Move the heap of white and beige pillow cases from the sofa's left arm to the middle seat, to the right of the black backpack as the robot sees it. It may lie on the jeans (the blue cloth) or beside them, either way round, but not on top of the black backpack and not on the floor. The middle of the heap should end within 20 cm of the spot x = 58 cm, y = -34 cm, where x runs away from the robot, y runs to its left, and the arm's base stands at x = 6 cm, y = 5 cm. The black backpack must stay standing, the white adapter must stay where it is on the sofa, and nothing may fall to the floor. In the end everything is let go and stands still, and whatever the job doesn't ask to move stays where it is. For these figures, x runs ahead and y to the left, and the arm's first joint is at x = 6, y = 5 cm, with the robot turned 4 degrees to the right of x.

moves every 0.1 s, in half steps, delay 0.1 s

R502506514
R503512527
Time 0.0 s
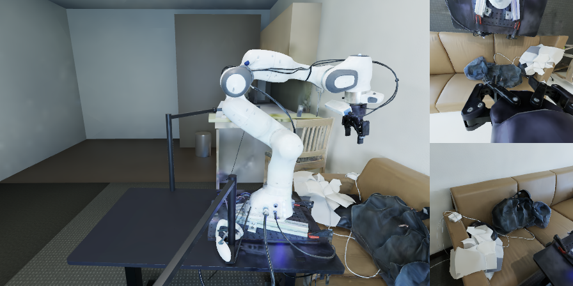C516 R649567488515598512496488599088e519503482

R507522555
R510532579498500499500
R512542605
R514550624497502498500
R515558639
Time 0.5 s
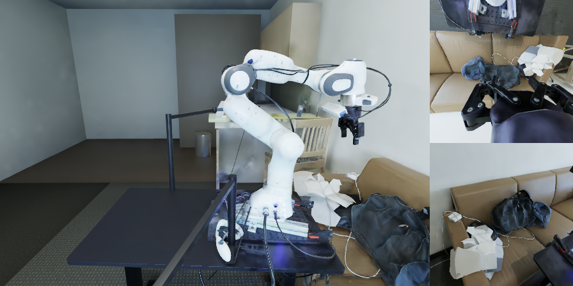C516 R650572501516598511495490599088e521501482

R516562648
R517566653498502499500
R519568655
R519568657498502499500
R521566659
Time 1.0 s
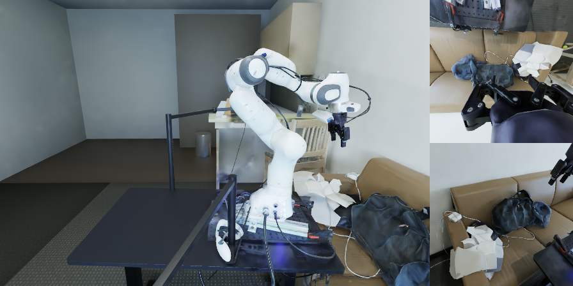C516 R653584528519598508495493600088e532494484

R523564662499502502500
R523562665
R522564670499504504500
R526564668
R530566663
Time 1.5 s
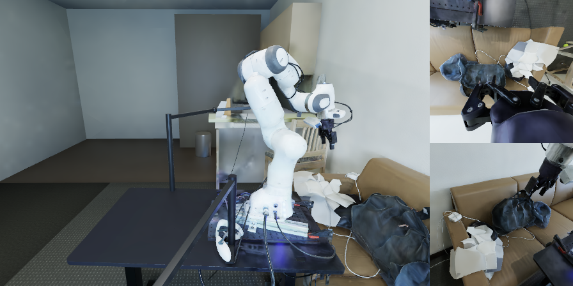C516 R654596557520598505496496600088e552487492

R533566662499502502500
R534566664
R534566668500502503500
R532568670504504505500
R533572672504504508500
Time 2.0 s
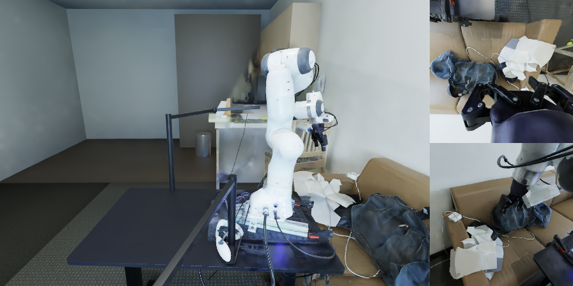C516 R658607584524597501495500600088e581487502

R534580668503506510500
R533586665499506509500
R532596660497506508500
R533602655495504504500
R536610645494504501500
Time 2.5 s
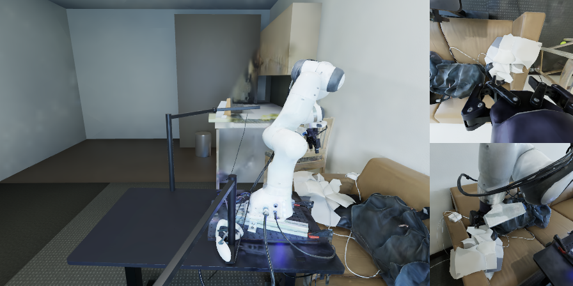C516 R661621613520598503495498600088e613501513

R540614638493504500500
R542616622494504498500
R543616611494504498500
R543610591495504496500
R542604575495504496500
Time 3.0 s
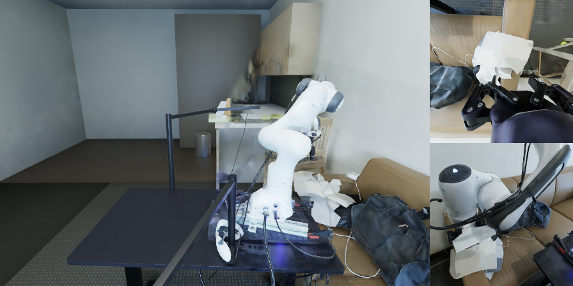C516 R665642634519598501496499600088e624523531

R538590557495504496500
R536580546496504495500
R531562532496502495500
R527550524496500495500
R523534516496500495500
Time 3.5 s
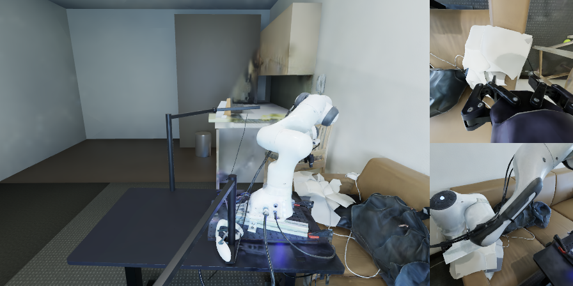C516 R669657642519598501498499600088e626538540

R521524513496498495500
R517512507496498495500
R514506505495498496500
R510502503495498496500
R510500500495498496500
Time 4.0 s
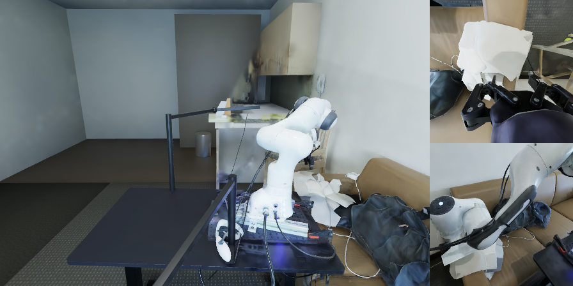C516 R671660643519598501499499600088e626543542

R507500498495496496500
R507502498494496495500
R505502496495498496500
hold
hold
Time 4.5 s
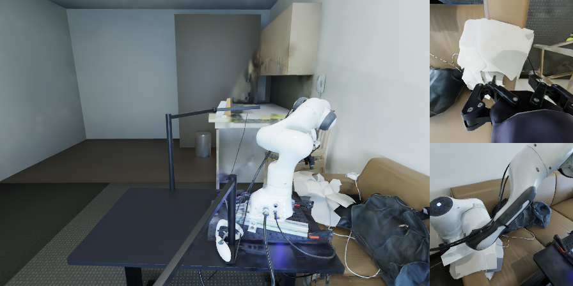C516 R671660643521598500498501600088e626543542

hold
hold
hold
hold
hold
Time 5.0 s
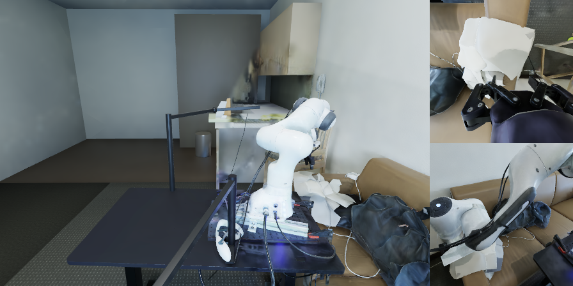C516 R672661643521598499498501600088e626544543

R502510501
R506520502
R512534504500498497500
R515542506
R516548509
R515550513
R517548517
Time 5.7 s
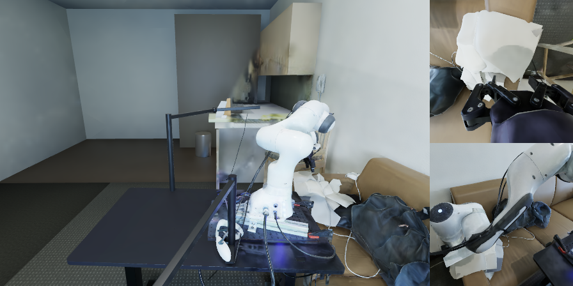C516 R674667642522598497497504600088e626549544

R519548519
R517540517
R514534518
R511526518
R510518517
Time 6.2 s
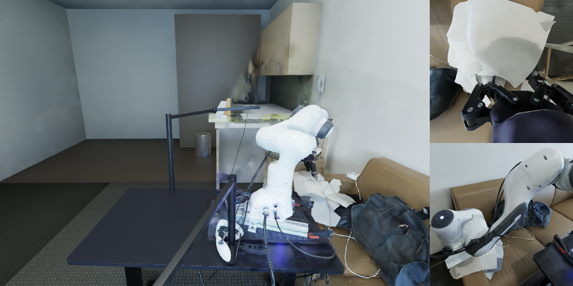C516 R676675642522597497497504600088e625556546

R507510515
R503506512
R502502511
R502502511
R500502510
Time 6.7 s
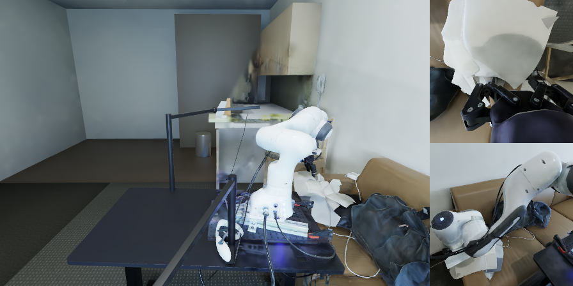C516 R677676643522597497497503600088e625558546

R500502507
R499502504
hold
hold
hold
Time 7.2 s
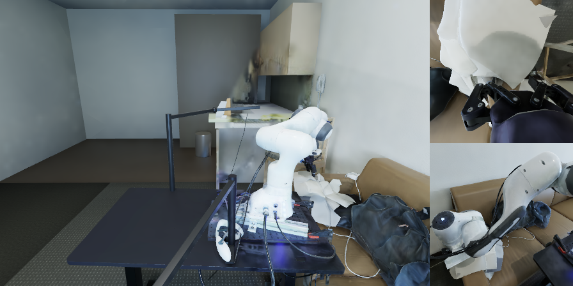C516 R677676644523597499496502600088e625559547

hold
R498500499500500500460
R498500499500500500460
R498500499499500502460
R498500499499500502460
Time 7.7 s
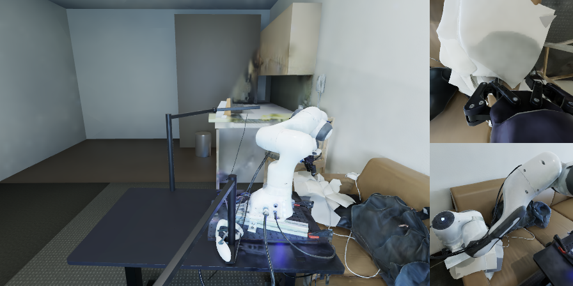C516 R678675645523597499496501600067e625558547

R500500500500500500500
R500500500500500500507
R498498499500500500508
R500498497500500500508
hold
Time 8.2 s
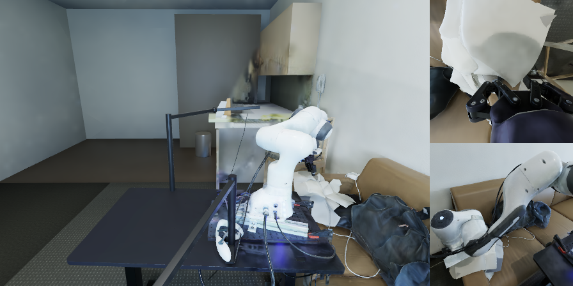C516 R678675644523597499497502600067e625558547

R498498496
R498490496
R498482496
R498462496
R498442493
R497414490
R493392485
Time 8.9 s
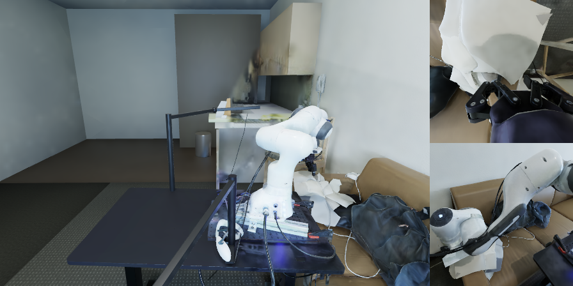C516 R679671646524597500497501600067e625554546

R491362481
R489342475
R484330461493500502500
R483326448492500504500
R481330427492500504500
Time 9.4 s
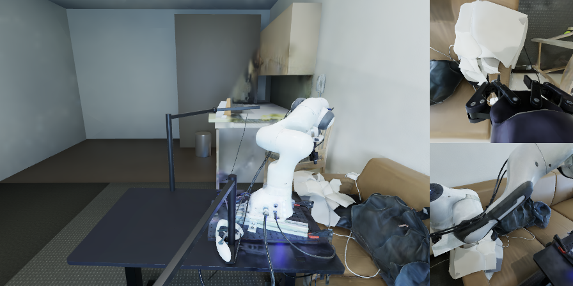C516 R680645648524597502498499600067e623539542

R480334411492498504500
R480348384492498501500
R478360363492498501500
R476384336492500501500
R474402318492500501500
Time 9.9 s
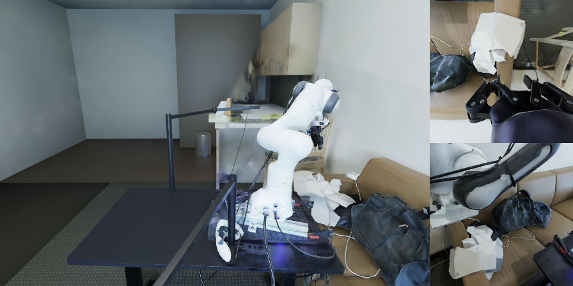C516 R681616635523597502498499600067e620518530

R472428304493498500500
R469448297
R469470292
R467482290
R466490292
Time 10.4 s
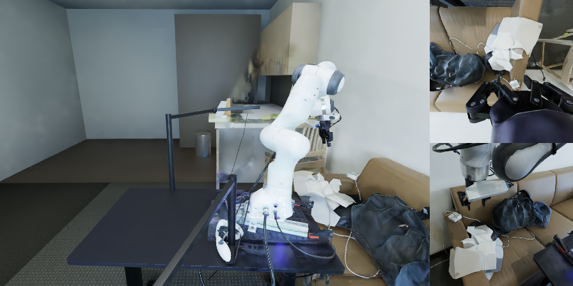C516 R682607605522598501498499600067e610498512

R466492295496500495500
R465492299496500495500
R465490299496498495500
R470490300495498494500
R471490301495498494500
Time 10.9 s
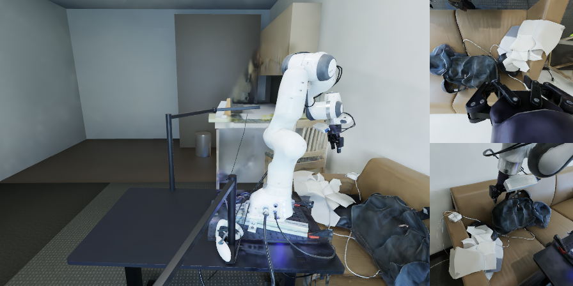C516 R681607572521598502498498600067e593488500

R472490304495498494500
R471492308495498494500
R472492311495498494500
R471494316496498495500
R470494317496498495500
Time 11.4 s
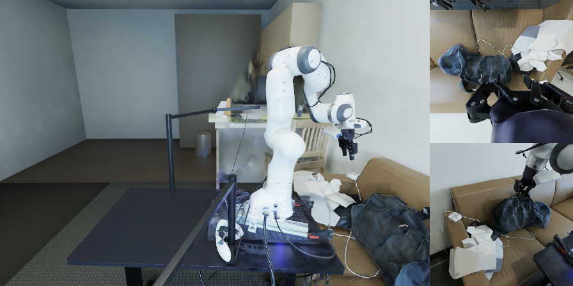C516 R681606538522598502499498600067e576484493

R470496320496496495500
R471496323496496495500
R473496327497496498500
R473498330
R474498332
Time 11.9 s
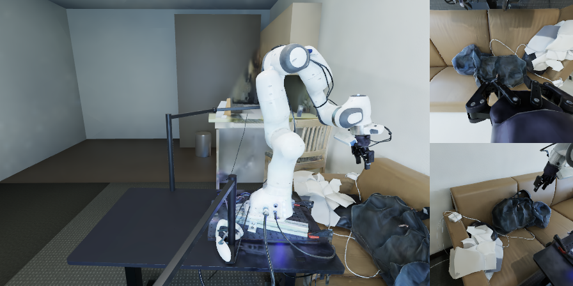C516 R680605505523597502499498600067e566483487

R474498335
R476498336
R478498340497496498500
R478500340
R479506341
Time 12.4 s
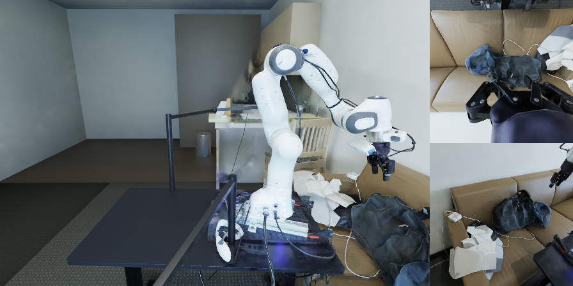C516 R679605472524597502500498600067e563484482

R484510342498496499500
R489528346
R495544348
R496576359495496504500
R499600368495496504500
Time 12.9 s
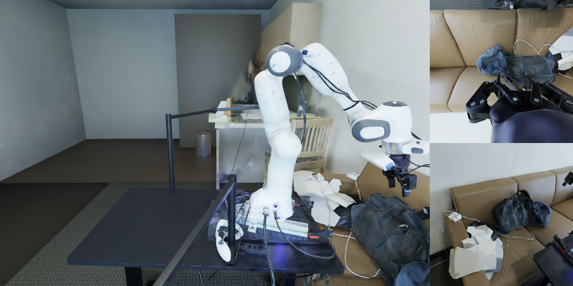C516 R675609442527596503500496600067e569484478

R502628392495494506500
R505642412495494506500
R508612441493494507500
R509616457491494509500
R510622470493492507500
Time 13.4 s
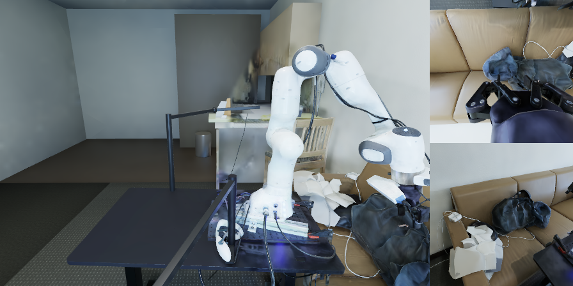C516 R674629426526596503501496600067e593487475

R509628481495492504500
R504634488496494505500
R501628491496494505500
R503616492498494503500
R505600496
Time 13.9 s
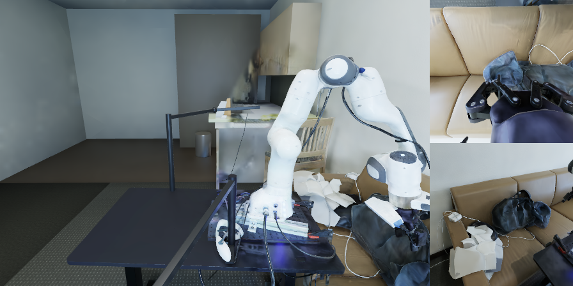C516 R673650424525597502500498600067e615497475

R507588498
R507572500
R507562500
R508552503
R506546505
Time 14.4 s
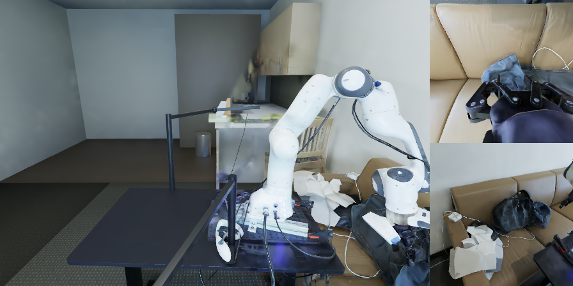C516 R673663423525597501499499600067e626506471

R505540506
R502536507
R502530507
R502526507
R502520507
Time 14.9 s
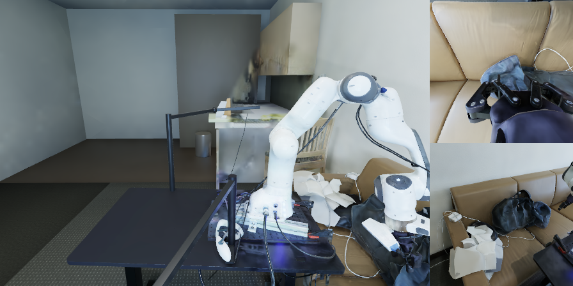C516 R673669422524597501499499600067e630510470

R503518510
R503514510
R503510510
R502508511
R500506510
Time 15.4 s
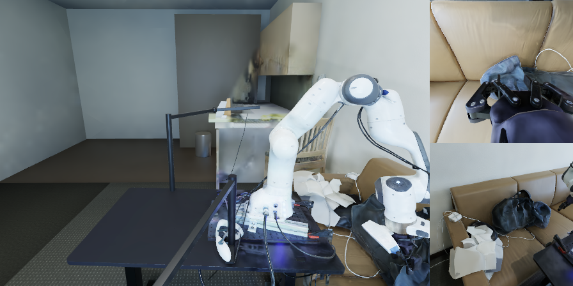C516 R673670422524597501499499600067e631511469

R500506510
R500506510
R501506508
R501504506
hold
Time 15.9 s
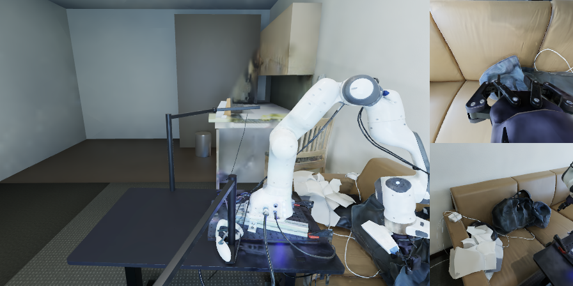C516 R674671423525597502498499600067e631511468

hold
hold
hold
R498486506499500502521
R496472512499500502521
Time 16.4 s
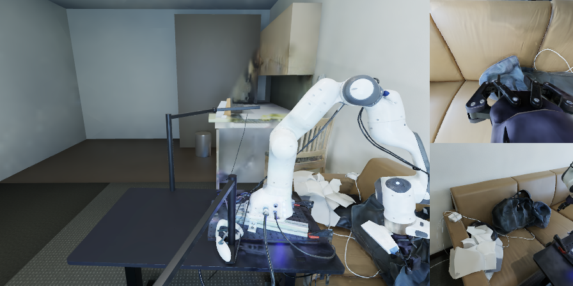C516 R674671423524597502498499600070e631511468

R494446525502500501518
R491420540502500501509
R485392565
R480372589
R475364620
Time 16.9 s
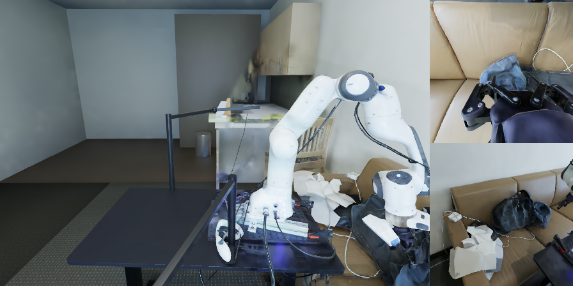C516 R675662427524597500498500600088e624504472

R468362642
R462376661
R459392673
R457416679
R457434681
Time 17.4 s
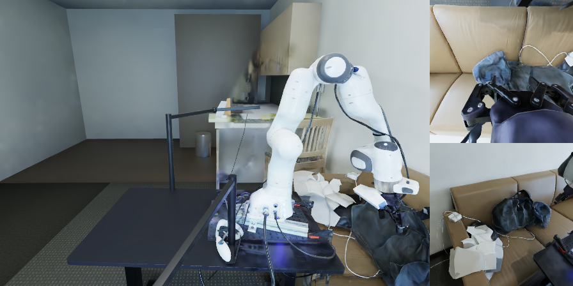C516 R675642453524597500497501600088e605491483

R459452683504502501500
R461466682
R462478685
R462486688
R463490683502506504500
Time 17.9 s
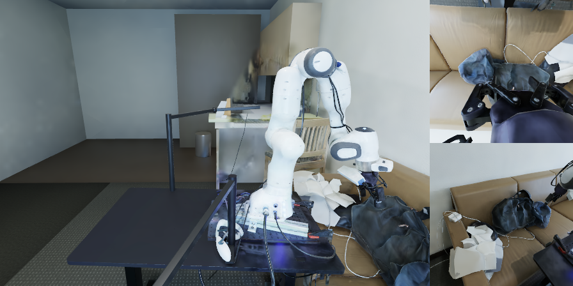C516 R674636486524597502495499600088e593486487

R466494676499506504500
R468496670498506506500
R473498663496506505500
R480500656494506505500
R488504649494508505500
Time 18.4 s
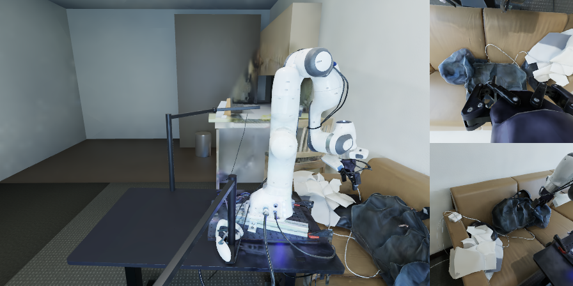C516 R670634522525597505494497600088e592486491

R493508646494508505500
R495510650494506505500
R494512654493506507500
R495514657491504506500
R497516656492504504500
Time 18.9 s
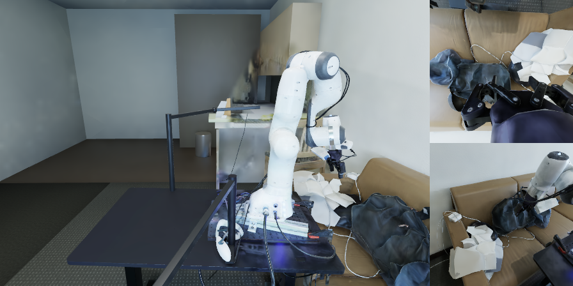C516 R669633553523597505495496600088e599489496

R499518655492504504500
R501520654490506503500
R503520653490506503500
R504522654492504501500
R507524654490504500500
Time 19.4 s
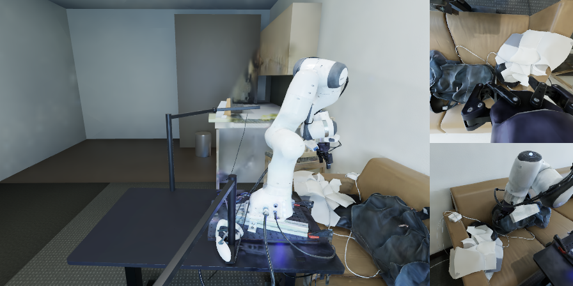C516 R667632586521598505495496600088e611496505

R511530651488504499500e559576595
R515536652488506499500
R518548652490506497500
R518558652490506497500
R523570638490506497500
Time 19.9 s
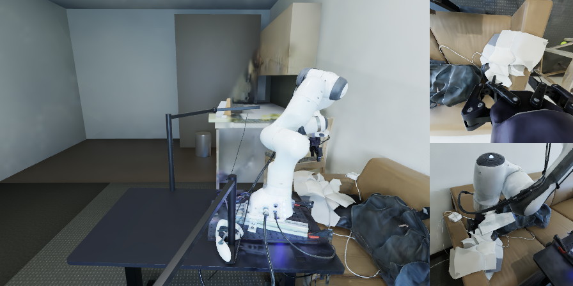C516 R667634617519598506495495600088e620510519

R527580626488506496500
R532588605489506495500
R534592589489506492500
R533590566489504492500
R531586550489504492500
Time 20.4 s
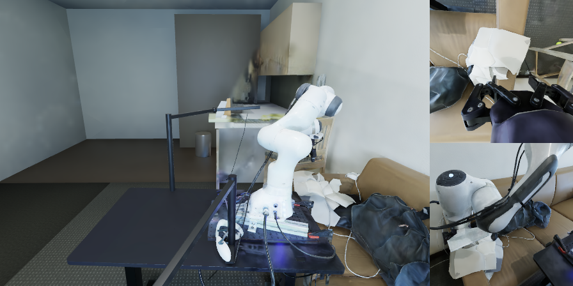C516 R669646639517598506495495600088e625528534

R526574532489504492500
R523564519487502491500e485570551
R520550507487500491500e482550541
R514538501487500491500
R506526495488500493500
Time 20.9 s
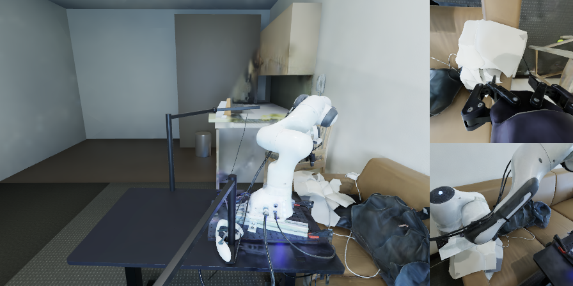C516 R672655646518598506497495600088e626540541

R503518490488500493500
R501516486488500493500
R500514483488500493500
R499514482486500495500
R499514482486500495500
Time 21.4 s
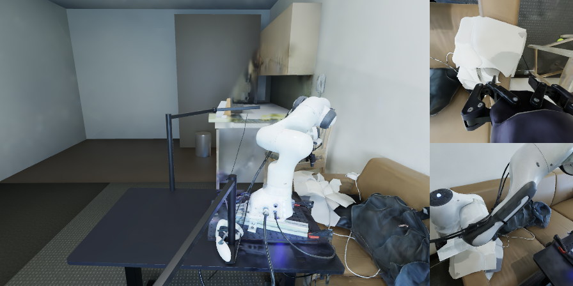C516 R673656646519598505497496600088e625542542

R498512486489500495500
R497508490492500497500
R499504494
R502502497
R504500498
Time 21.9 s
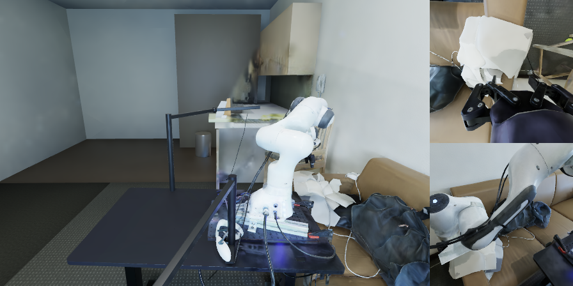C516 R673658645521598500496501600088e623542544

hold
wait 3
R500512500502502501500
R500522500
R504538501503504500500
R509548501
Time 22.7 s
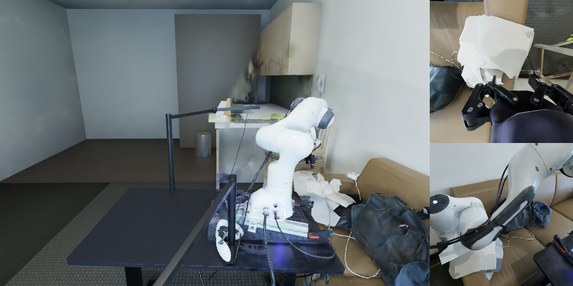C516 R673660644520598499497502600088e624544544

R512554507
R515556511506502499500
R515554513507500498500
R514550515505500496500
R514542515505498496500
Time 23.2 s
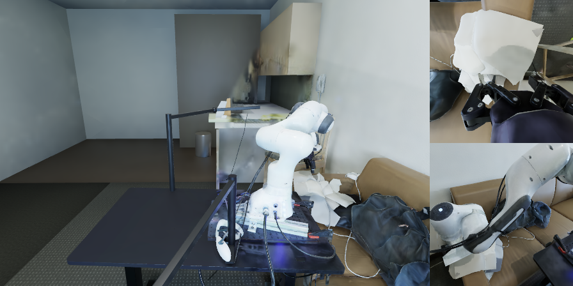C516 R674670643519598499499502600088e625550545

R513534517504498495500
R513524517504498495500
R511516515504496495500
R509508514504496495500
R509504511504496495500
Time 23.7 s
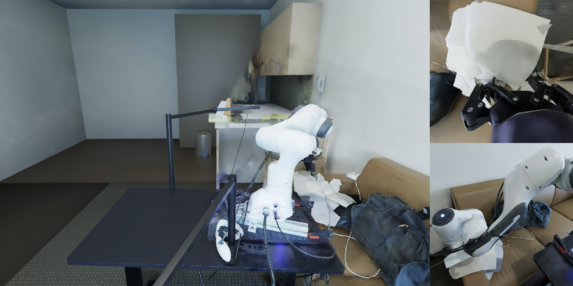C516 R675675643519598499500501600088e625555547

R507500510504496495500
R509500509504496495500
R507500507504496495500
R505500506502496497500
R504502505
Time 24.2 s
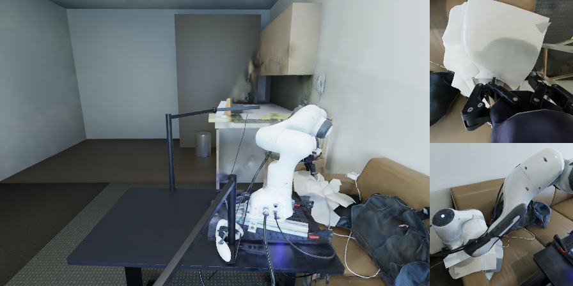C516 R676675644520598500500500600088e624556547

hold
hold
hold
hold
hold
R500500500500500500460
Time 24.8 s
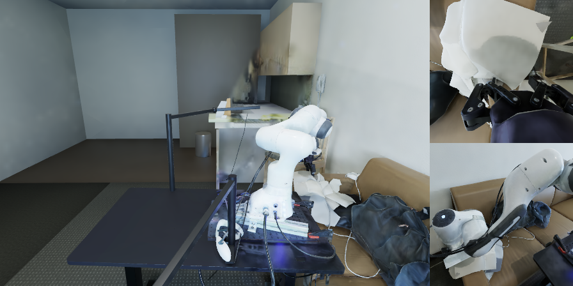C516 R676675645520598501499500600088e624556547

R500500500500500500460
R498500499500500500460
R498500499500500500460
R498500499500500500460
R499500502500500500460
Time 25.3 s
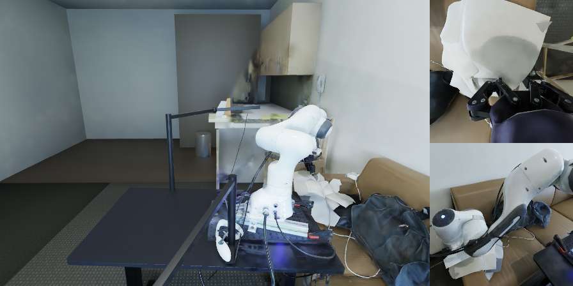C516 R676675645521598500499500600059e624556547

R499502502500500500460
R499502502500500500460
R497502500
R497502500
R497502500
R497502500
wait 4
R498494499
R498486499
R498466499
R498446499
R498412496
R498384493
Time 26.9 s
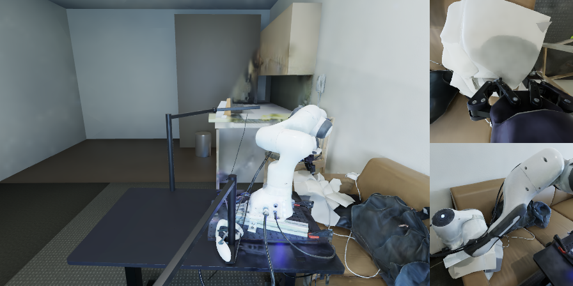C516 R676673645521598500498500600059e624554546

R497346490
R493322485
R490304476
R486296465
R480302443498502506490
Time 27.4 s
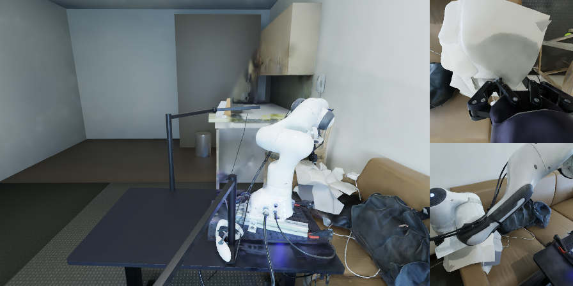C516 R679648647523597502498499600058e624540542

R475312422498502506490
R473330391495502506490e461334407
R470346364494500505490e449334396
R471372333492500504490
R470392313490500503490
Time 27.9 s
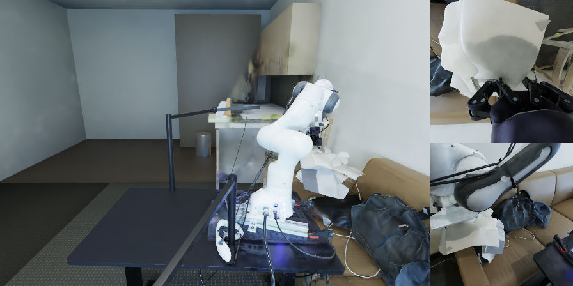C516 R680618637522598504498496600058e620518530

R469420297493500502490
R467442290
R463462285
R462476284
R460482286
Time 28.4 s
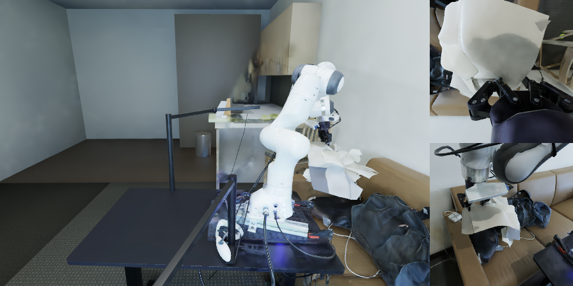C516 R681608606520598504498497600058e610498512

R461484289
R463484293
R465482294
R468482296496502495490
R469482297498502493490
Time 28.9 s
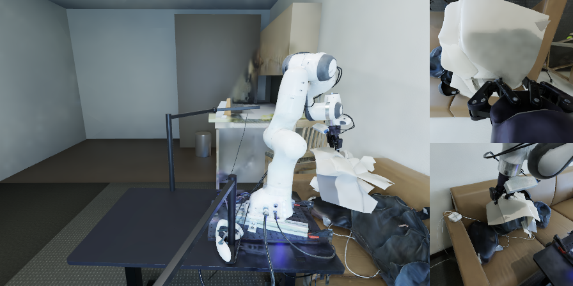C516 R679608573519598503498497600058e593488500

R470482300498502493490
R470482303498500493490
R472482307
R473482310
R472484314
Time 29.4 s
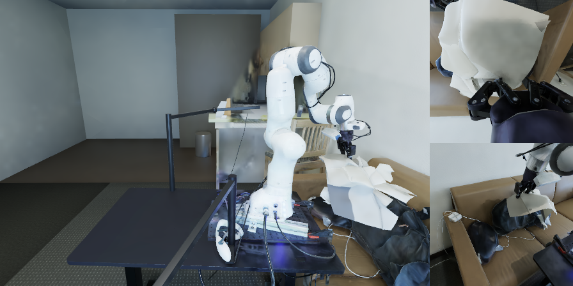C516 R679608539520598503498497600058e577484493

R473486317
R472486321
R474486325
R473488330
R475488334
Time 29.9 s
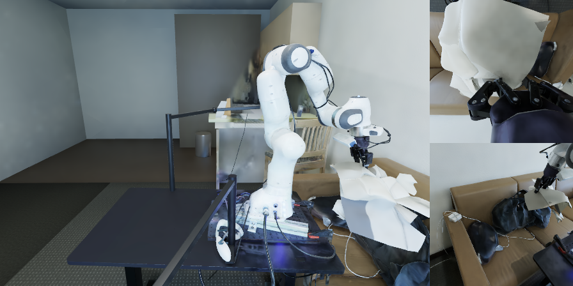C516 R678607505520598502498498600058e567483487

R477488335502500497490
R478488336
R480488337
R482490338
R482496341
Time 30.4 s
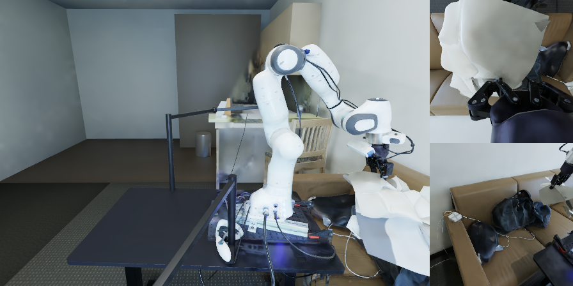C516 R677607472521598504499497600058e564484481

R485498341
R491516343
R495534343
R500564354
R504588365
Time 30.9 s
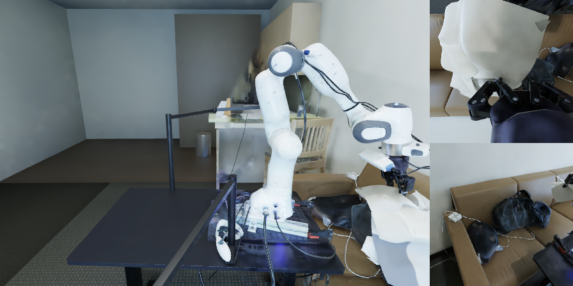C516 R674611442523597504499496600058e571484477

R506618390
R509638410
R511646434
R510650448495498504490
R511644464495498504490
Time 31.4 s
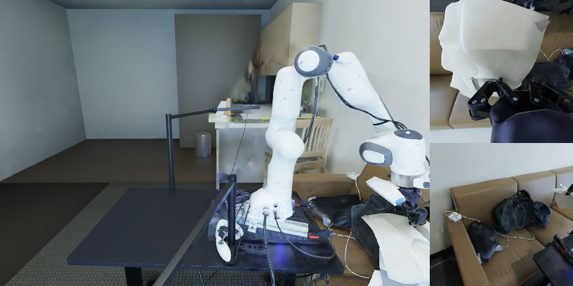C516 R672634427523597505499495600058e596489475

R510636475
R509620481
R508604486
R508586489
R509572491
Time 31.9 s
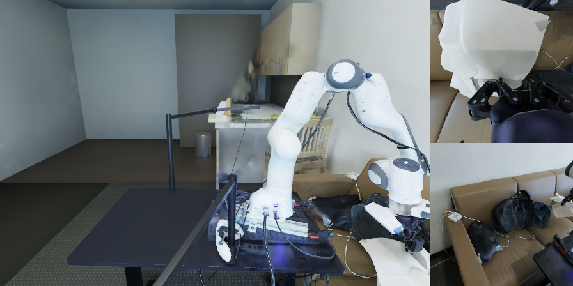C516 R672657425520598505498496600058e620500474

R509558491
R507550493
R506540495
R505534496
R505528496
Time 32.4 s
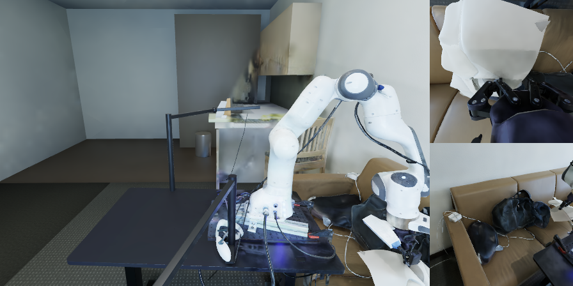C516 R672667424520598505497496600058e629508471

R504522498
R504516498
R504512498
R504508498
R503504500
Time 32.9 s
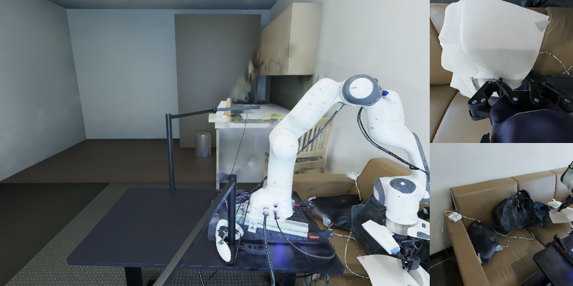C516 R672672424520598505497496600058e632512469

hold
hold
hold
hold
hold
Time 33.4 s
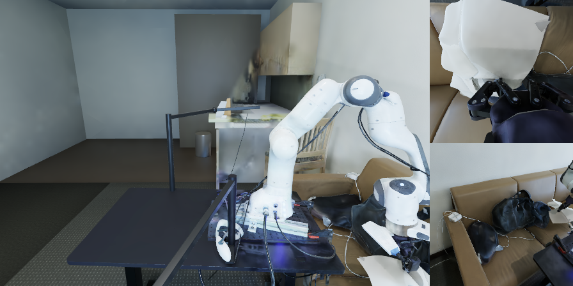C516 R672672424521598504498497600058e632512469

hold
R499496502
R499496502
R499496502
R499496502
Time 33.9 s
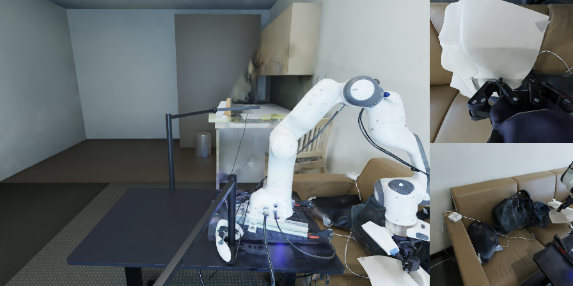C516 R672672423522598504499497600058e632512468

R500496503
R499496504
R501496506
R501496506
R501496506
R501496506
R501496506
R499498504
R498498503
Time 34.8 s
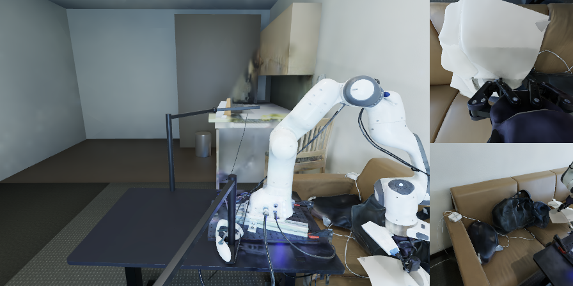C516 R673672424522598504499496600058e632512467

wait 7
R501506498
R500512497
R500512497
R500518497
R500524497
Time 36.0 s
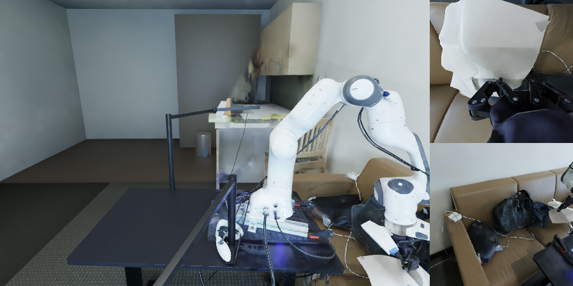C516 R672672424522597504498496600058e631512468

R500524497
R500530497
R502536497
R502536497
R500500500500500500490
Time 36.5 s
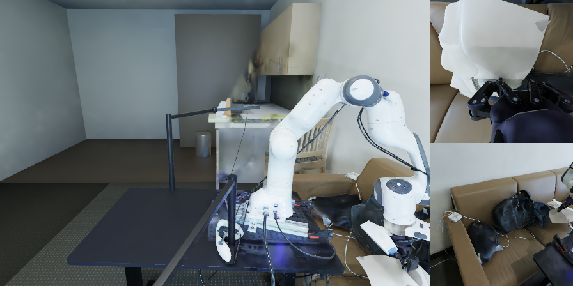C516 R672672424523597504498496600058e631512468

hold
hold
hold
R500500500500500500526
R500500500500500500526
R500500500500500500526
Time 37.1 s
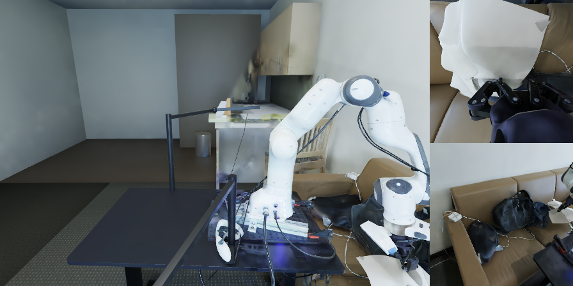C516 R672672424523597504498496600064e631512468

R497502500500500500520
R496504502500500500511
R494506501
R497506500
R498506499
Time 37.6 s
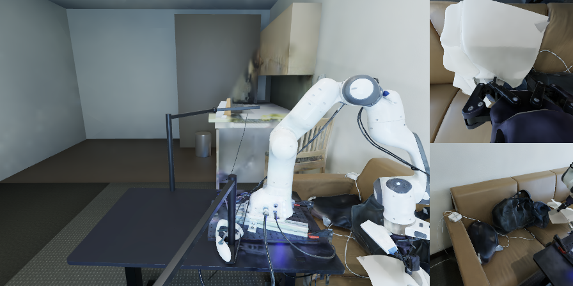C516 R672671425523597504498497600084e631511468

R500504500
R501504498
R501504498
R501504498
R501504498
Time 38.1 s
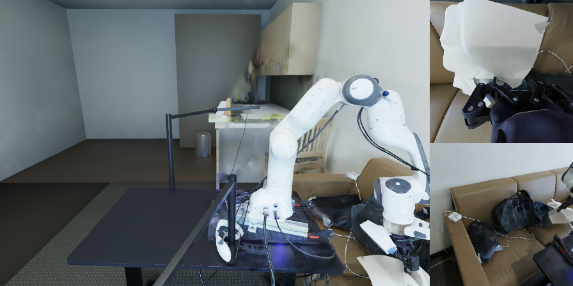C516 R672672425523597504498497600084e631511468

R500498497
R498492499
R494476498
R490458497
R484430495
R478404496
R472384497
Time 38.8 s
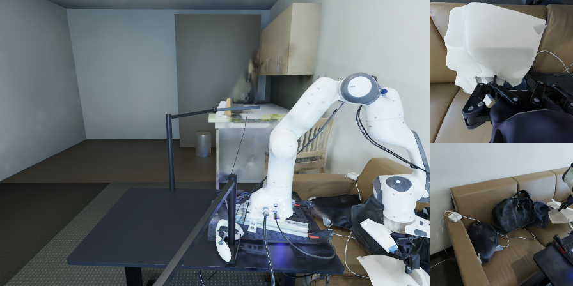C516 R671667423523597504497497600084e627507469

R469372502
R467378511
R470390520
R475416524
R480436525
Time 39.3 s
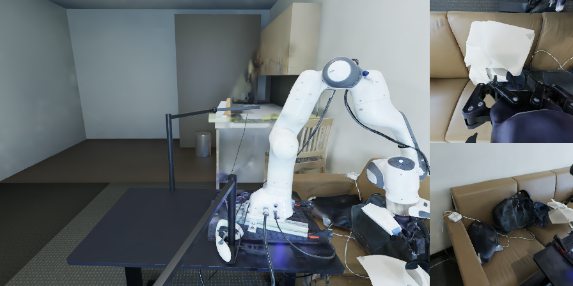C516 R667648420523597502498499600084e613496472

R485460524
R490478520
R494488518
R497492515
R499492512
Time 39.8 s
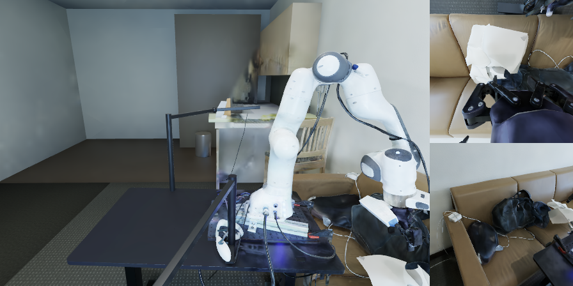C516 R666644422524597502498498600084e606492473

R499492512
R500492510
R500492507
R500494503
hold
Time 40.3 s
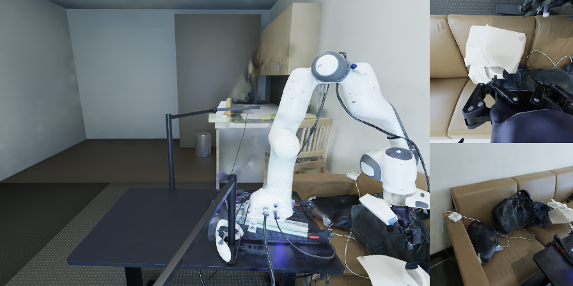C516 R666643423523597504498497600084e605491474

hold
hold
hold
hold
hold
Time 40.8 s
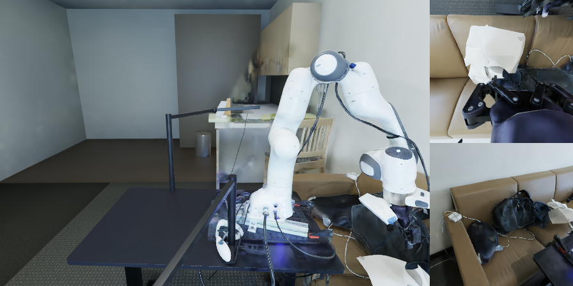C516 R665643423523597504498496600084e605491474

hold
hold
hold
hold
hold
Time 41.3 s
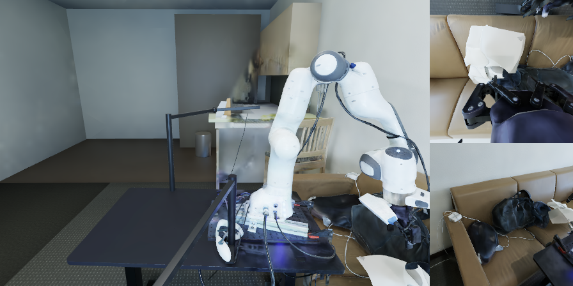C516 R665643423523597504498496600084e605491474

hold
hold
hold
hold
hold
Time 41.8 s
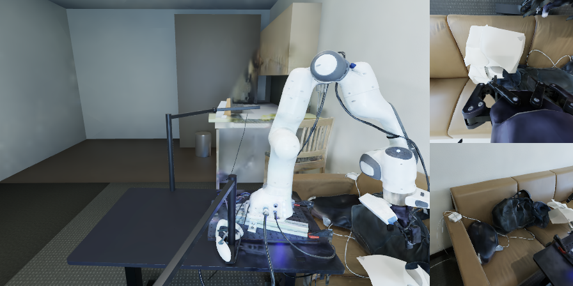C516 R665643423523597504498496600084e605491474

done
